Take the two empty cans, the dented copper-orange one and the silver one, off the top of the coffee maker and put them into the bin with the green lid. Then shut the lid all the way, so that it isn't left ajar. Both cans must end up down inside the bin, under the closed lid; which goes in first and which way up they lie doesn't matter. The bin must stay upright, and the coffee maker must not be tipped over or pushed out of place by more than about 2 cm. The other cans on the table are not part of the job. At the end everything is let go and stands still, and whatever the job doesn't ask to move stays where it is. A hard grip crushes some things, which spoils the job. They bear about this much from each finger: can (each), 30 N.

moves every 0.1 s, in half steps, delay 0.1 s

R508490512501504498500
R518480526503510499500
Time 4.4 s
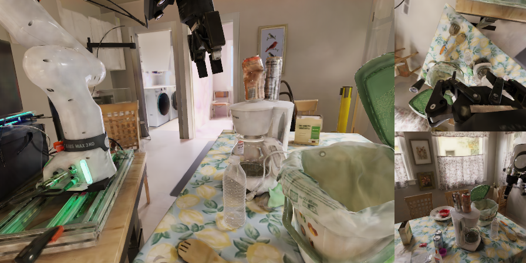C515 R507501359517598497474507596088e382413387

R535458553505520498500
R550438576508528497500
R561424595510534497500
R569420607510538497500
R574424611510542496500
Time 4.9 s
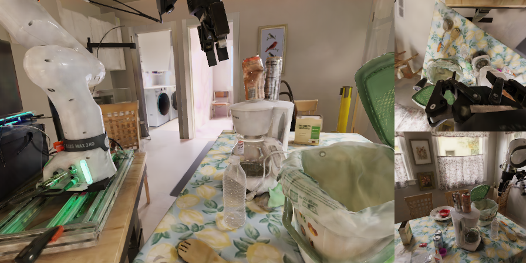C515 R514492370521598498486505599088e383412388

R577430614512542496500
R579438615512544496500
R582444619512544498500
R584452619510544497500
R587460623510544497500
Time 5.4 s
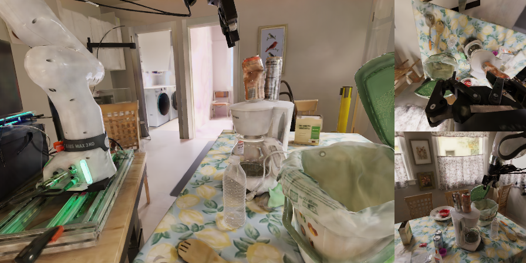C515 R528480393526596498511499599088e391409392

R584472619510540497500
R582480612510538496500
R575488599508534497500
R571492586506530496500
R562494566504526495500
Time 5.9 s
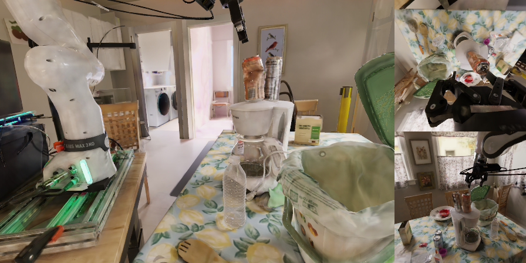C515 R540475415529596497533493594088e403407396

R556496550502522494500
R546496531501516496500
R535496520500512496500
R527494508500510496500
R519494501497508497500
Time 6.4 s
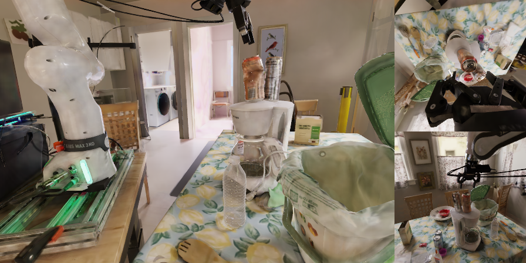C515 R546476424529595496542491590088e411407397

R516494498497506497500
R512496496
R512496496
R512496496
R510498497
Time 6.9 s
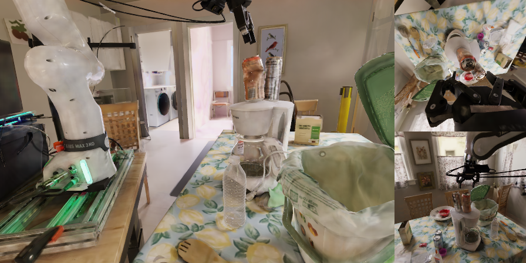C515 R548475424530595495544491589088e412407397

R508500497
R505500498
hold
hold
hold
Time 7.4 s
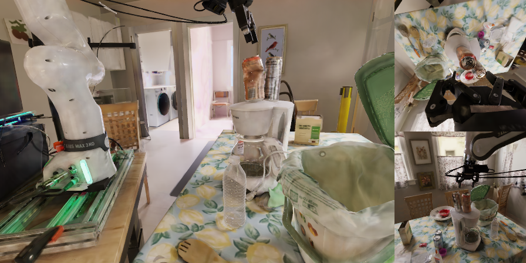C515 R549475424531595494545491589088e413407398

hold
R499514502
R500528500
R500550500
R498568499
R496574499
R494570498
R494556498
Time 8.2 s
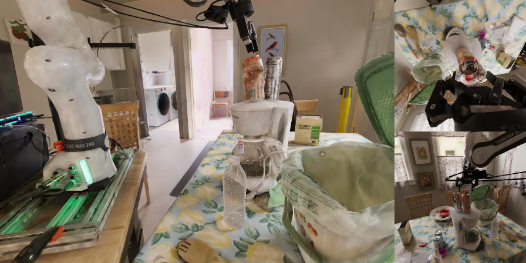C515 R550483424531595494544491589088e415407398

R493546497
R493532497
R491524496
R491514496
R491508496
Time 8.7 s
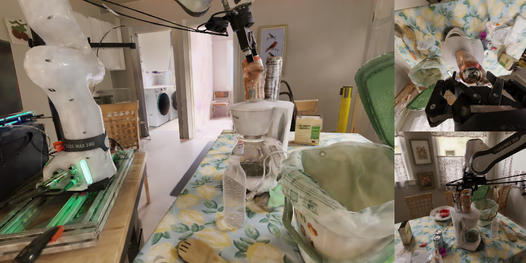C515 R551490425531595495544491589088e417407398

R493506497
R493506497
R493506497
R493504497
R493502497
R494498498
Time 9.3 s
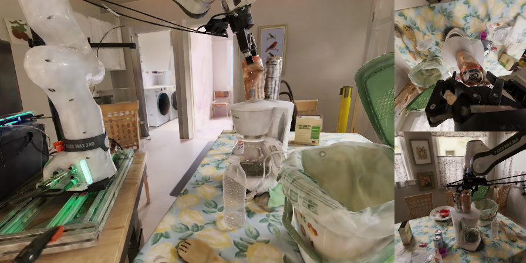C515 R550492425531595494544491589088e417407398

R494496498
R494496498
R496496499
hold
hold
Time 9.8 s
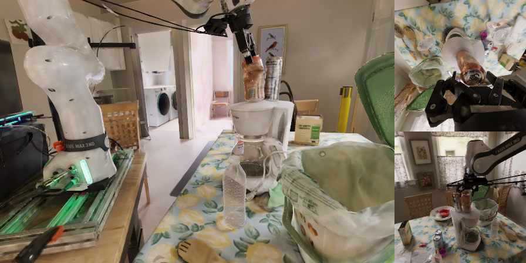C515 R550491424531595494544491589088e416407398

hold
hold
hold
R500502500502500501471
R500502500502500501471
R502502501502500501473
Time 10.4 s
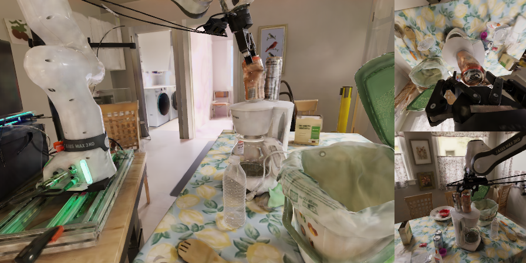C515 R549491424531595494545491589082e416407398

R501500503502498501483
R501500503502498501492
hold
hold
hold
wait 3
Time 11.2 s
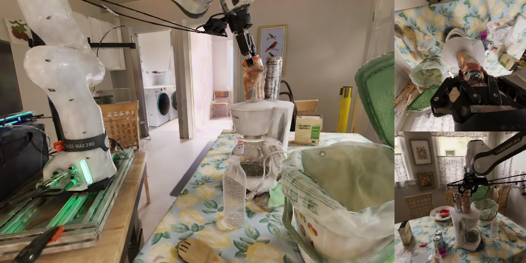C515 R549491424531595494545491589060e416407398

hold
hold
hold
hold
hold
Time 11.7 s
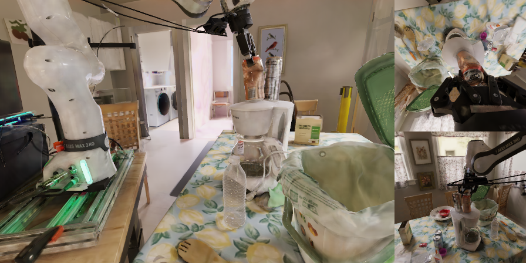C515 R549491424531595495544490589060e416407398

R502480501
R502460501
R507432477497498501500
R508412454497496503500
R515430409497490503500
R520454374496486505500
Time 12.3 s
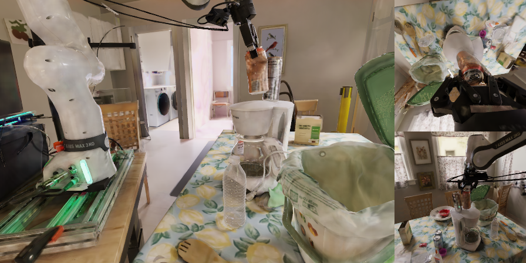C515 R552485422532595495543490590060e415407397

R524482352496484505500
R527498345495484507500
R530508348495482507500
R535512352495482507500
R534520354496482505500
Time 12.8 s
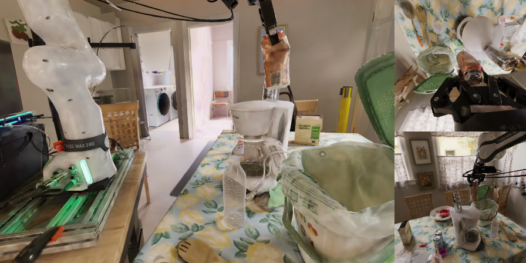C515 R557480392532595497532492594060e417407393

R534524354496482505500
R530532353497484503500
R530538353495484502500
R525546355496486500500
R523554356496488500500
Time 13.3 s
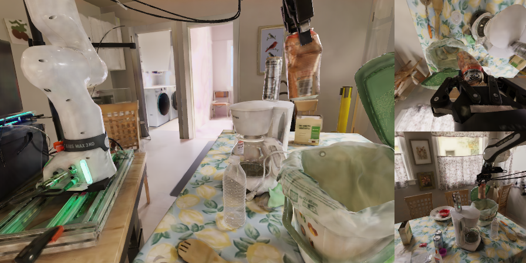C515 R560486363530595498522495597060e425408389

R520556364497488501500
R517556371497490501500
R517548386497490501500
R518542400496492500500
R518534421497494501500
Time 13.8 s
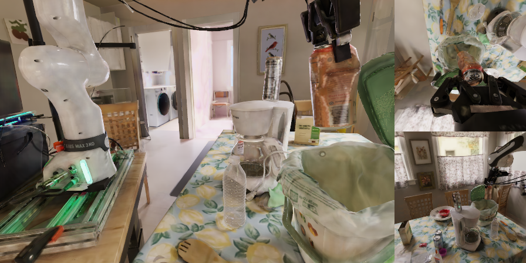C515 R561496338530595499516496599060e434410385

R518526434498494499500
R517518453
R514512465
R512506481
R511500489
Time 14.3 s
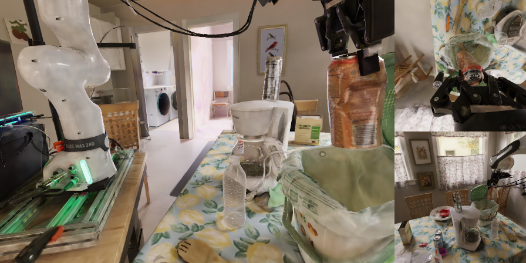C515 R561501328530595499513497599060e439412382

R510498496
R508498497
R508500497
R508500497
R508500497
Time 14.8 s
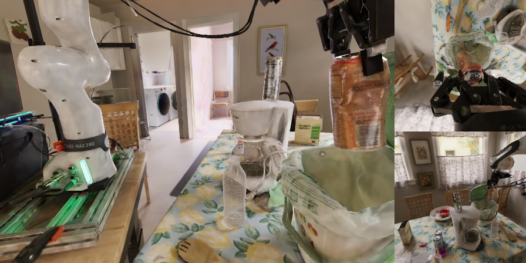C515 R562501327530595499513497599060e440413382

R505500498
hold
hold
hold
hold
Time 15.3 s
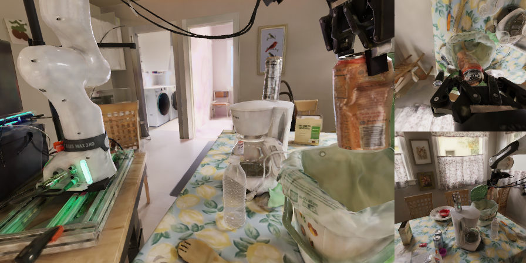C515 R563501326530595499513497599060e441413381

hold
R502518501
R504538501
R509566499
R512588498
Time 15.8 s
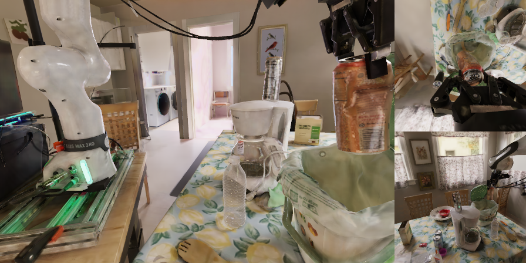C515 R563503326530595499513497599060e442414381

R512592498
R512596498
R512594498
R512594498
R507572498
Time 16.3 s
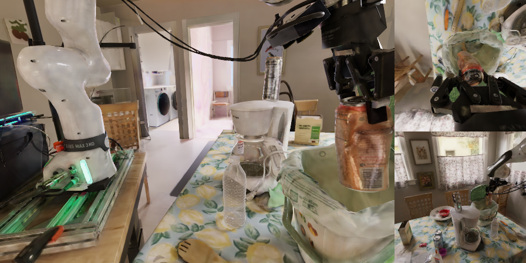C515 R566520326530596500513496599060e450418379

R507572498
R506576500
R508586501
R504570500
R506574500
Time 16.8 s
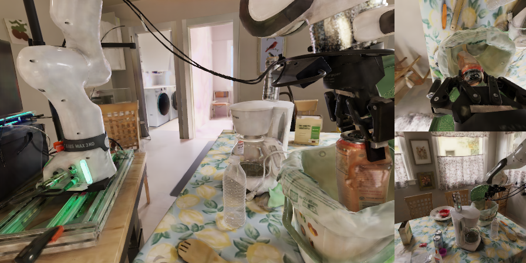C515 R568535326530596500513496599060e457422377

R507576498
R509572499
R510572497
R512562498
R512552496
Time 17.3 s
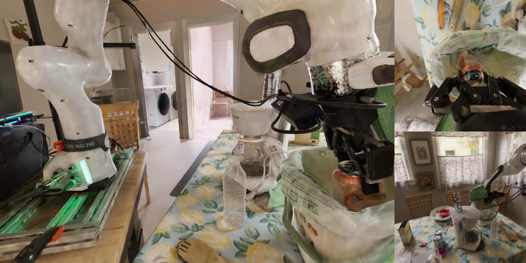C515 R569549326529596500513496599060e463428375

R512538496
R512530498
R510524497
R509520499
R507518498
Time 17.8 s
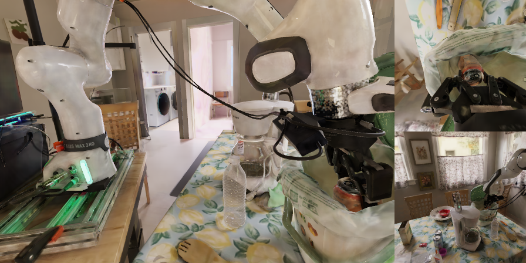C515 R570557326529596500513496599060e467432374

R507516498
R507516498
R507516498
R507512498496498499513
R504506500496498499513
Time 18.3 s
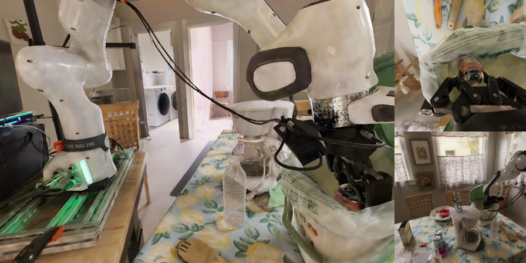C515 R571561325529596500513496599060e469434373

R504502500498498499511
hold
hold
hold
hold
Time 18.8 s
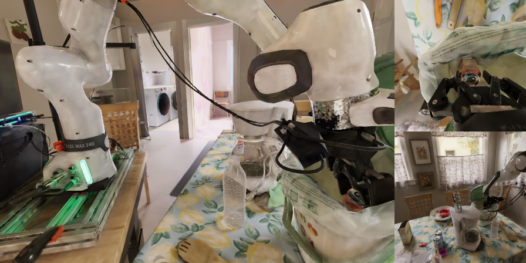C515 R571561325530596499513497599072e469434373

hold
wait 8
R494482500
R487462499
R477424504
R465388508
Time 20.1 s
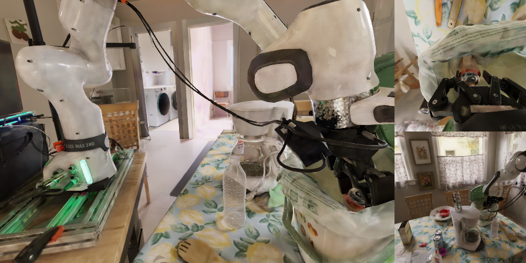C515 R572560325530595499512497599072e468433373

R448358522501500503516
R433342534502500505516
R423336547502502505514
R419340558503504508505
R424348573503502508500
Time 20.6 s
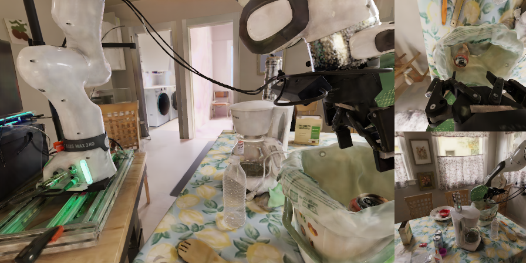C515 R570535327533594498511499599088e457423378

R431356582503502508500
R445366595502500507500
R456376601499500508500
R468386608497500507500
R477392611497498507500
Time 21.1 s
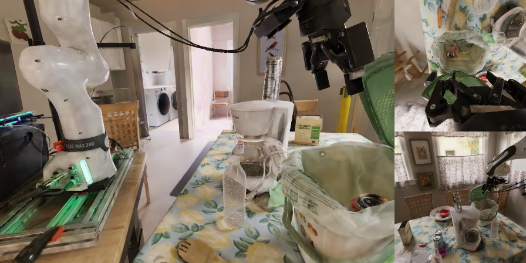C515 R566508342533594499507498600088e440412384

R485398614495498507500
R492400613495498507500
R496406614493498508500
R497412615493498508500
R496424619493498508500
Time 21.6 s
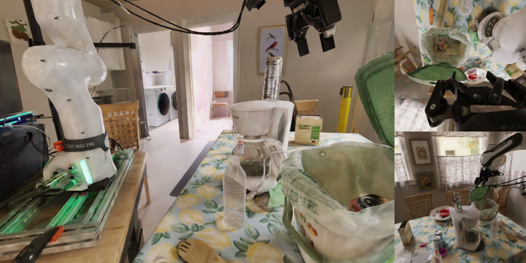C515 R568490367533594500501500600088e431409389

R497434621493498508500
R494446624491498507500
R493456626491500505500
R492468630490500504500
R490476629490500504500
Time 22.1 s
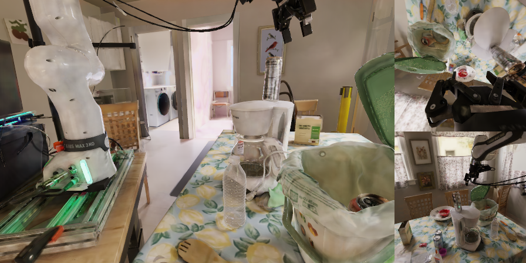C515 R570479395532595500494502600088e430409393

R488486622490500504500
R492492613490500504500
R496498593490502504500
R499500579490504504500
R502500559491504505500
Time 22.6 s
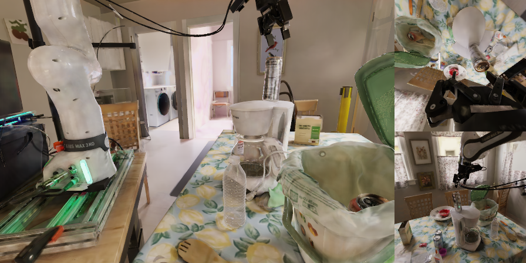C515 R569477421533595500488504599088e431409397

R501498546491506505500
R501498524492506503500
R500496511492508503500
R499496497492508503500
R498496488492510503500
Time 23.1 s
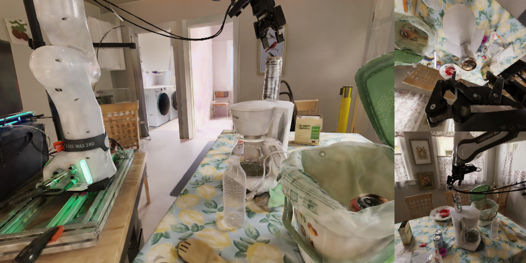C515 R570477432532595500486505599088e434410399

R498496484492510503500
R496496483492510503500
R496498483492508503500
R493498484492508503500
R496498488495508502500
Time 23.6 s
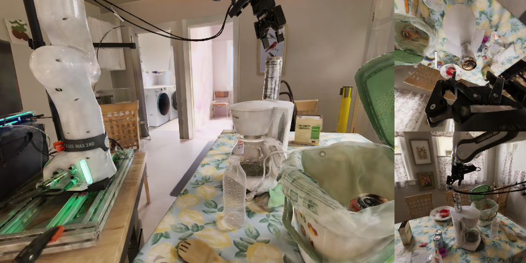C515 R570477432531595498487507599088e435410399

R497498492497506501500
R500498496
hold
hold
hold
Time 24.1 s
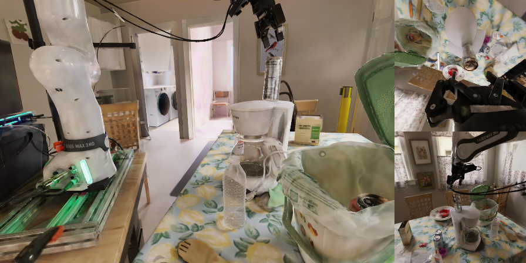C515 R569476431531595495490508599088e435410399

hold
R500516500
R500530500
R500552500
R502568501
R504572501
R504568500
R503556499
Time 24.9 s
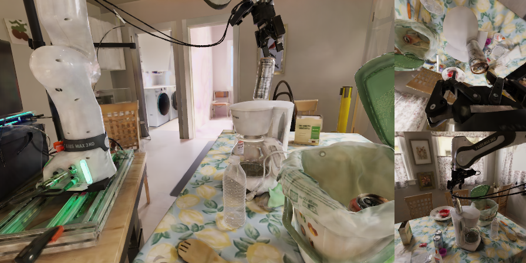C515 R570486431529596494490509599088e437411399

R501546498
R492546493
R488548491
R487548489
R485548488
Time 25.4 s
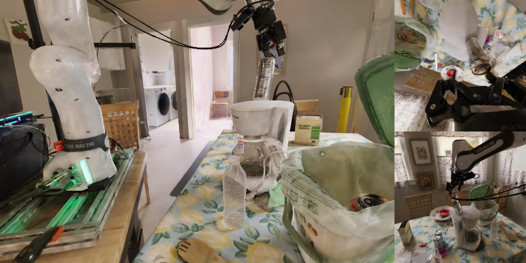C515 R572487432532595496490507599088e438411399

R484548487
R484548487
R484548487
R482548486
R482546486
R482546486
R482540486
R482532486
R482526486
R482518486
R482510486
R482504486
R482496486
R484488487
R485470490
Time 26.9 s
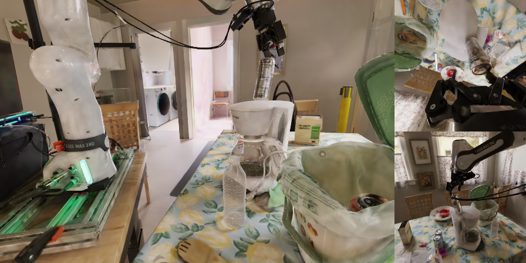C515 R572487432531595496491507599088e438411399

R486452492
R476442501
R465440512
R461456517
R463470518
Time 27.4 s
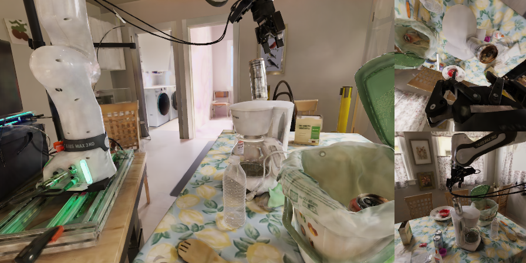C515 R570480432531595495491508599088e436411399

R469482513
R470490510
R476494506
R474496505
R474494505
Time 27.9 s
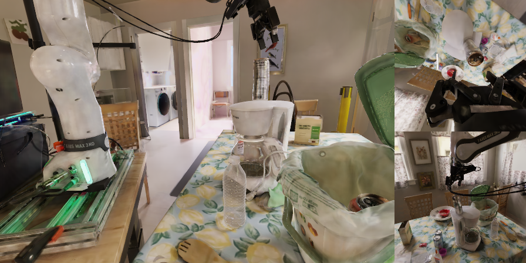C515 R567477435531595495490509599088e434410399

R475496503
R478496502
R479498498
R479500498
R481500499
R481500499
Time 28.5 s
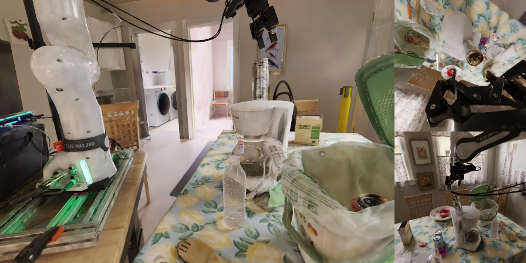C515 R566476436531595495490509599088e433410399

R484500498
R487500499
R492500499
hold
hold
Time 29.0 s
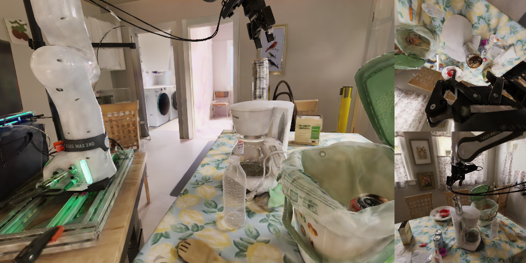C515 R563476435530595494490509599088e431409399

R506502502
R507500503
R507500503
R507500505
R507500505
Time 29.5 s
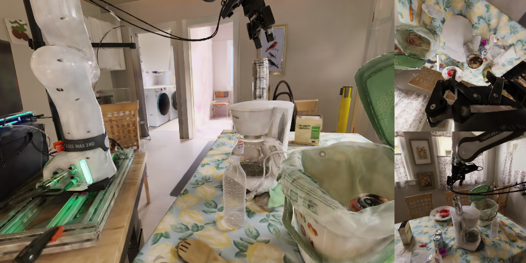C515 R563476435531595495490509599088e430409399

R505502504
R504502501
R504502501
R504502501
R504502501
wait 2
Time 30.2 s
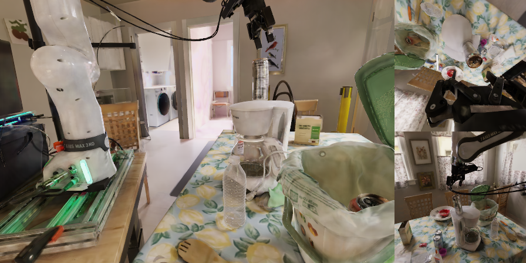C515 R563476435531595495490508599088e430409399

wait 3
R499500502498492499500
R498502506497486501500
R493508508496474500500
R489512513496466500500
R486518514494460500500
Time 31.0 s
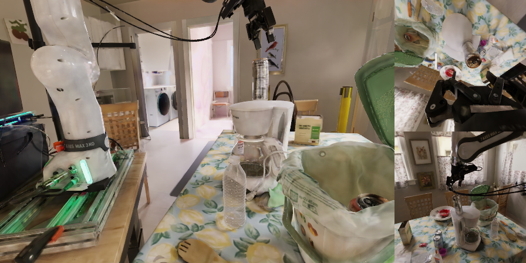C515 R564476436531595496483509598088e431409399

R480522512494458500500
R477530508494460500500
R477536504494462498500
R478550496494472498500
R479564487496482499500
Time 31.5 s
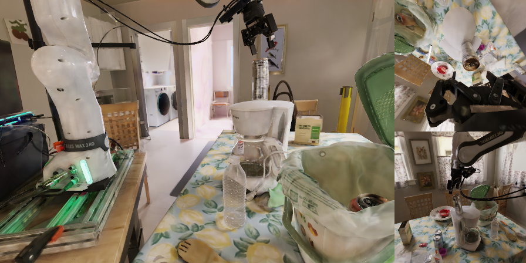C515 R563482440532595501461512591088e430409399

R478564485498490499500
R480558486498494499500
R484542487
R487528490
R488516491
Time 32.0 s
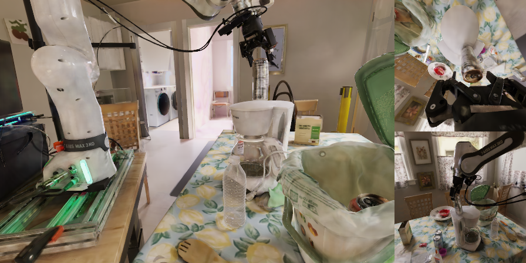C515 R562492438532595502457513590088e431409399

R490508492
R490504492
R492502493
R492502493
R491500494
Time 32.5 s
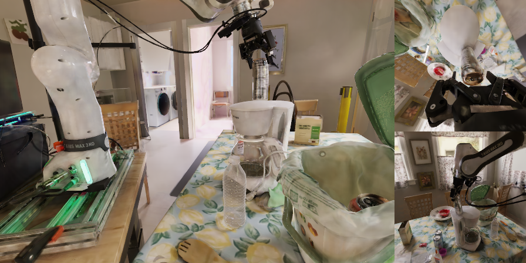C515 R561493438532595502457513589088e430409399

R491498494
R491496494
R495496496
R497498497
hold
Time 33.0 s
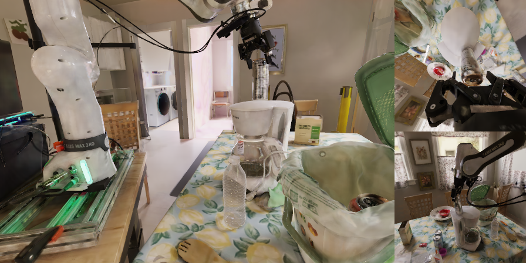C515 R560493438532595502456513589088e429409399

hold
hold
hold
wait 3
R503500499500500500469
R502500501500500500469
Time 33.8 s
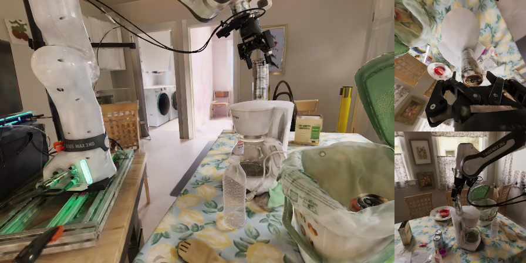C515 R560493437532595502456513589088e429409398

R502500501500500500471
R502500501500500500481
R502500501500500500490
hold
hold
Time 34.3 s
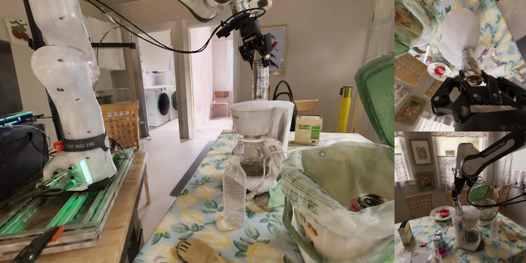C515 R560493437532595502456513589058e429409398

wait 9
R502482501
R502464501
R501434481500504500500
R499414459501506503500
R493428413502514505500
R490452378504522506500
R488478357506526507500
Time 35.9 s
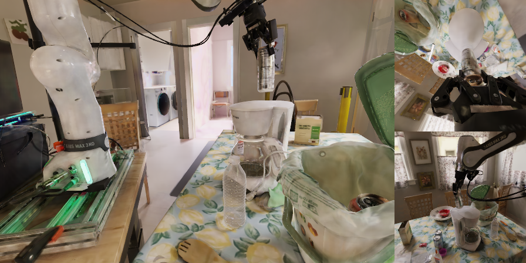C515 R563483430534594500460515591058e428408397

R485494352508526507500
R482502355510526506500
R480504361510526506500
R479508363510528506500
R480510365513528505500
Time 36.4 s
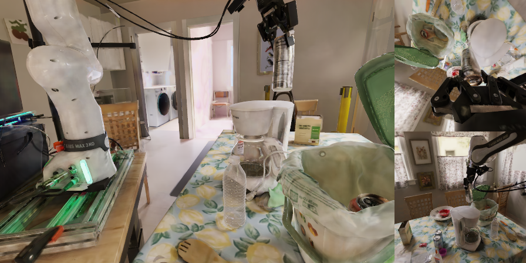C515 R565482400533594495477513597058e426408394

R483518369513528505500
R487526370514528503500
R494540373512528503500
R504552377513526501500
R512560389511526500500
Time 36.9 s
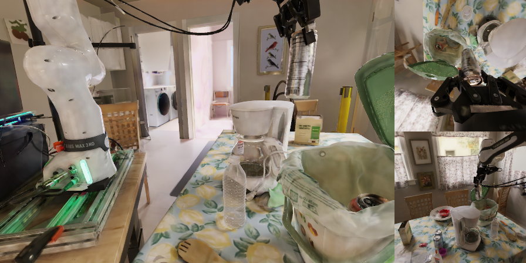C515 R564485371530595493496509600058e427408390

R515564396511524500500
R517560414512520498500
R518552428510518497500
R518540443508516497500
R518532455507512498500
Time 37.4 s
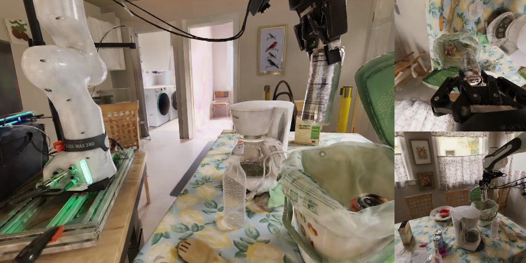C515 R565497350529595492510506599058e434410387

R515520472507510498500
R515512484507506498500
R513504494505504498500
R510498502505502498500
R509496504505502498500
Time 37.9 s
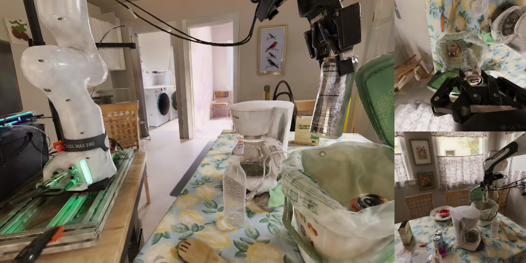C515 R566501345528596491515505599058e438412386

R507496505505502498500
R507498505505502498500
R504498506505502498500
R505498504
R503498503
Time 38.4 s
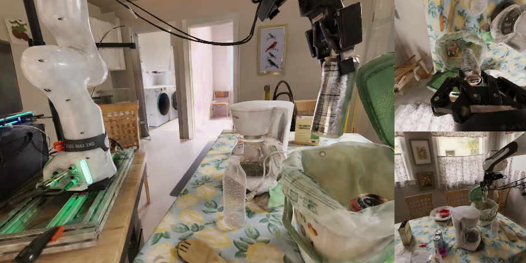C515 R567501345529595492516503599058e439412386

R503500503
R502500505
hold
hold
hold
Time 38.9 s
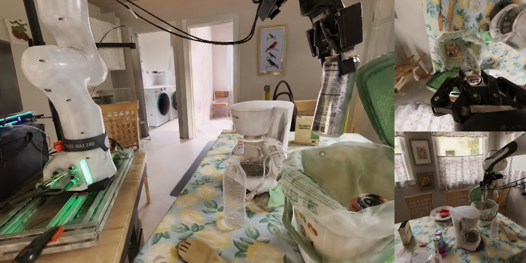C515 R567501345529595493516502599058e439412386

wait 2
R501518498
R505538498
R510566497
R512588498
R510592497
R509596499
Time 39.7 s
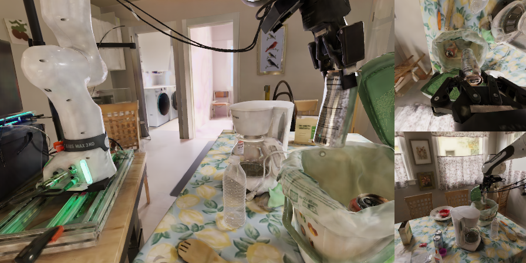C515 R569509345529595493516502599058e443414386

R509594499
R509596499
R506572500
R506574502
R507576503
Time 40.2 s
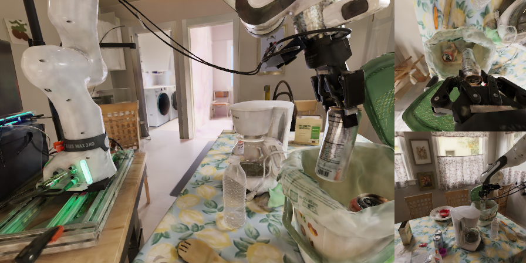C515 R572525344528596492516503599058e451418385

R509586506
R507570505
R507576505
R507578503
R507576503
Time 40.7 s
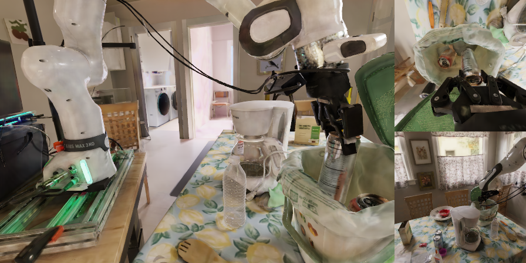C515 R573540344528596492516503599058e460423384

R508574501
R510566502
R510554502
R512540503
R510530502
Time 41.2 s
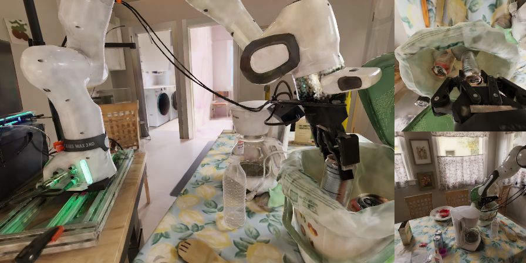C515 R574553344528596492516504599058e466428383

R509524504
R509522504
R507520505
R507520505
R507520505
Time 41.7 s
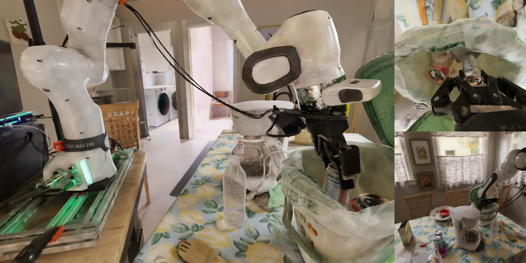C515 R575558343528596492516504599058e469431383

R507520505
R505514504503500497515
R505508504503500497515
R503502503503500497513
R502500505
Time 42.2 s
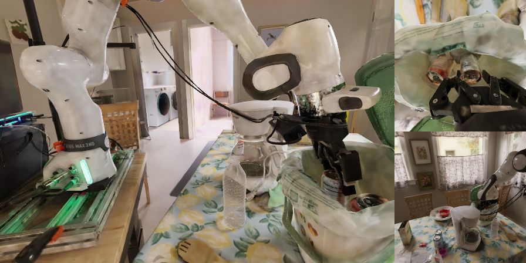C515 R575561343529595492516504599071e470433382

R502500505
R502500507
R502500505
hold
hold
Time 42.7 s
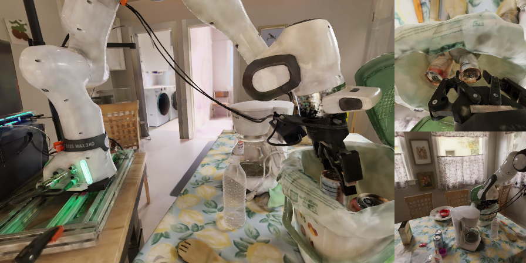C515 R576561344529595493516502599072e470433381

hold
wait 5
R493480502
R488462502
R477424504
R461392506
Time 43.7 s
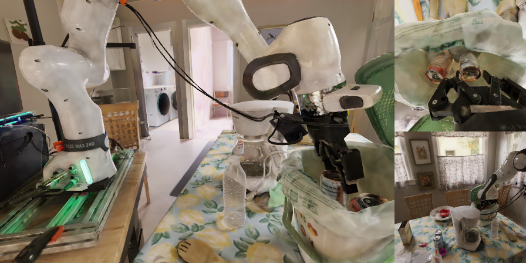C515 R576560344530595493516502599072e470433381

R440366511500500504460
R423350515502498507460
R414344517501500509460
R407344517499500508460
R413346513500502506460
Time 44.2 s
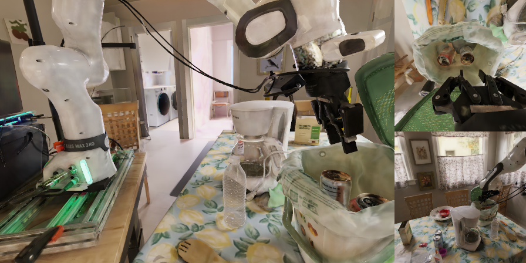C515 R573535344532594494514502599047e456421383

R421350510500504504460
R437350503500506500468
R452352496501506498477
R472356489500506494486
R490358481500506494500
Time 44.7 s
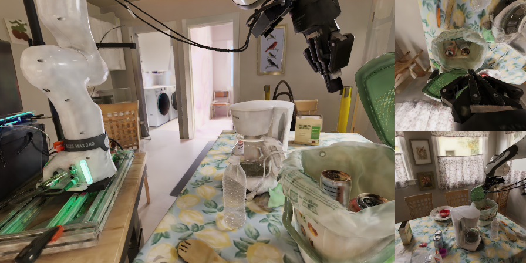C515 R566508344535593494513501599005e438411386

R522378472498506493500
R549398468498504493500
R571438468500504496500
R585470469501504498500
R585496471
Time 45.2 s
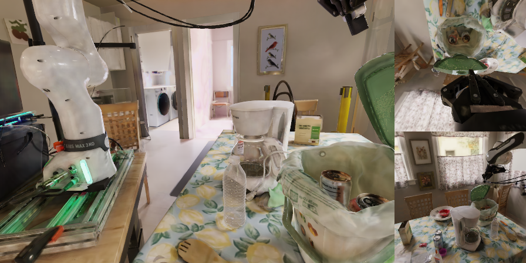C515 R571483341544590494514500599000e432410386

R592512470499502502500
R596518469
R587516470499502502500
R590518469500502500500
R592522470
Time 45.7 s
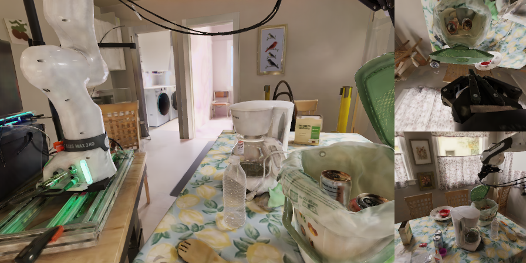C515 R588482337547588493515500599000e447416384

R574520476499500502500
R565536478
R557550482499500502500
R543566485
R533576487
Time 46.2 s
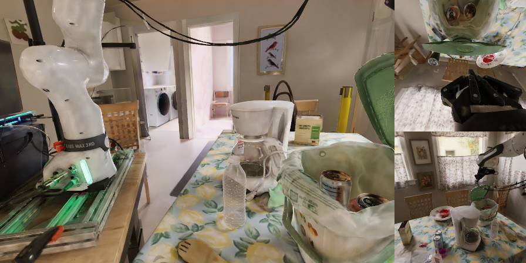C515 R600488334548587493515500599000e459423382

R519582490
R507582494
R481570499499500504500
R456558502500500506500
R435536507502500507500
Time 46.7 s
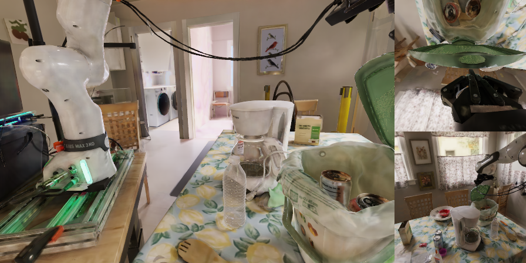C515 R602502332547588493515500599000e463427381

R419518509502500507500
R407508513501500509500
R400504514503500510500
R393510514500500511500
R390520512499500513500
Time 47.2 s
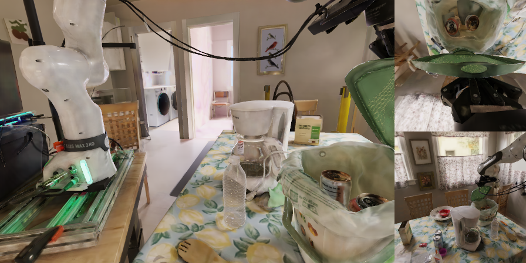C515 R592506333543590494515499599000e458423382

R386532511499500514500
R384542510498500516500
R397540511499500514500
R402548509497500512500
R406556508497500512500
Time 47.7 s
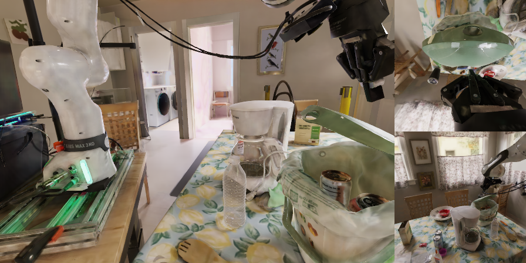C515 R576513335536593496515498599000e450417383

R418552506496500511500
R429562506496500509500
R438570505496500509500
R449580504497500507500
R461582502496500505500
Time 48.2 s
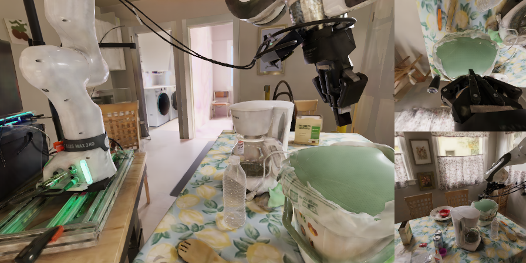C515 R565524336531595497515499599000e448416383

R475566499
R486560499
R491552501
R495546502
R495538502
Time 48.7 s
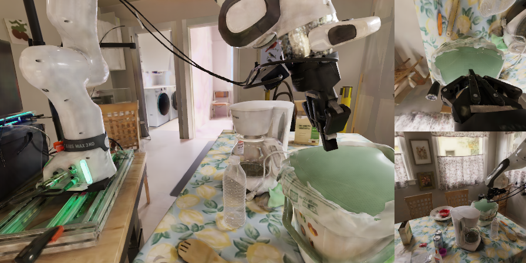C515 R562536336530595495515500599000e451418382

R496532500
R496528500
R496526499
R496526499
R496522499
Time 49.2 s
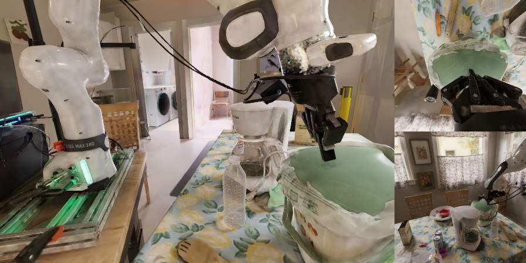C515 R562541336530595495515500599000e453419382

R494520498
R494520500
R496516500
R494514500
R494514500
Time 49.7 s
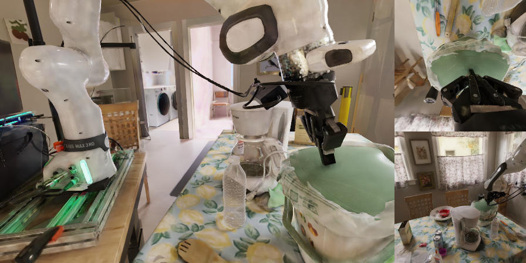C515 R562542336530595495515500599000e454420382

R494514500
R494514500
R494514500
R494514500
R494514500
R491494501
R487476501
R474434505499500502540
R462394509501500503540
R435366522501500503540
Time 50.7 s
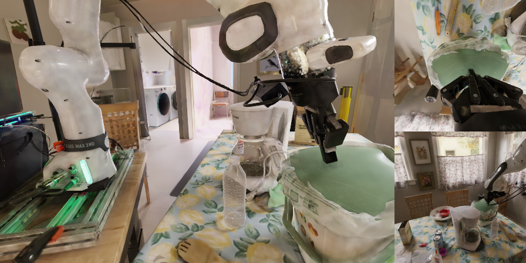C515 R562540336531595495514501599007e452419382

R409352533502504505540
R416392533502504505540
R410408537502506505540
R410422537502506505540
R416432533502506507540
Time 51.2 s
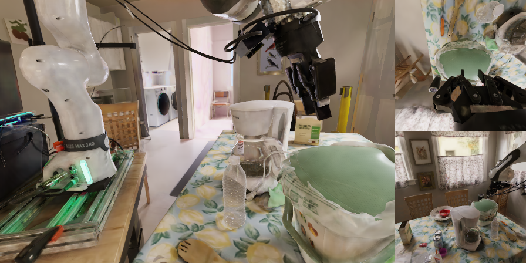C515 R554518339532595496513500599051e435411385

R421434531502506507533
R433448523500506504524
R445462519500506504515
R456480513500506504507
R467492508500506506500
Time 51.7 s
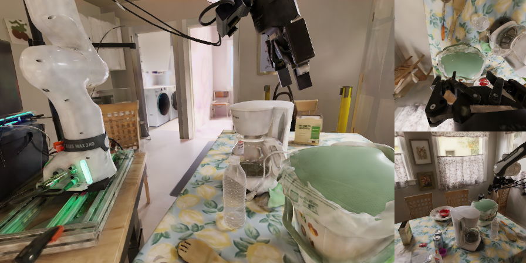C515 R546508343532595496513500599088e422408387

R472498506500506506500
R477500504500506506500
R479498505500506506500
R480498503500506506500
R481496503500506504500
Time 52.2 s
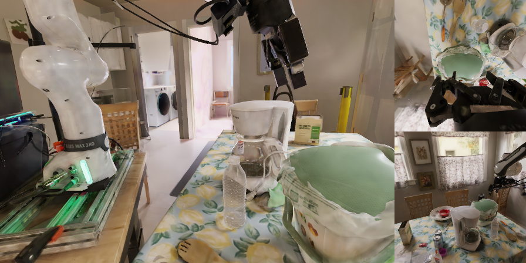C515 R544508344531595495513500599088e420407387

R487496501
R491496501
R496498499
hold
hold
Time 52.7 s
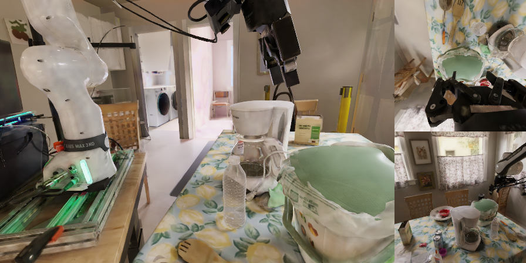C515 R542507344530595495515500599088e418407387

hold
hold
hold
hold
hold
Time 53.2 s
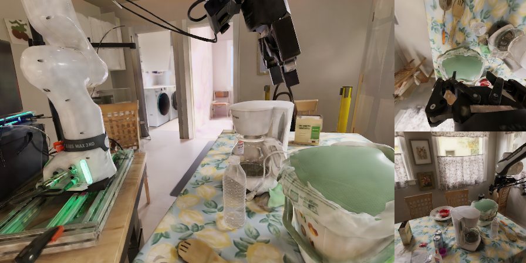C515 R542507344530595495515500599088e418407387

hold
hold
hold
hold
hold
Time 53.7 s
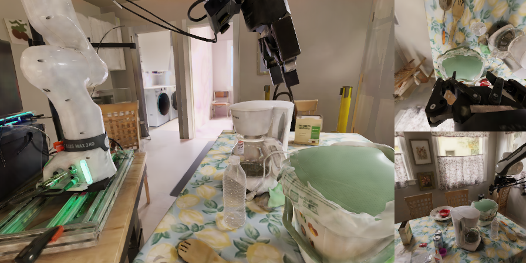C515 R542507344530595495515500599088e418407387

hold
hold
hold
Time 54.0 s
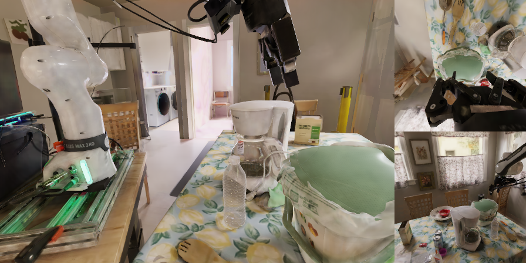C515 R542507344530595495515500599088e418407387

hold
hold
hold
hold
hold
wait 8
done
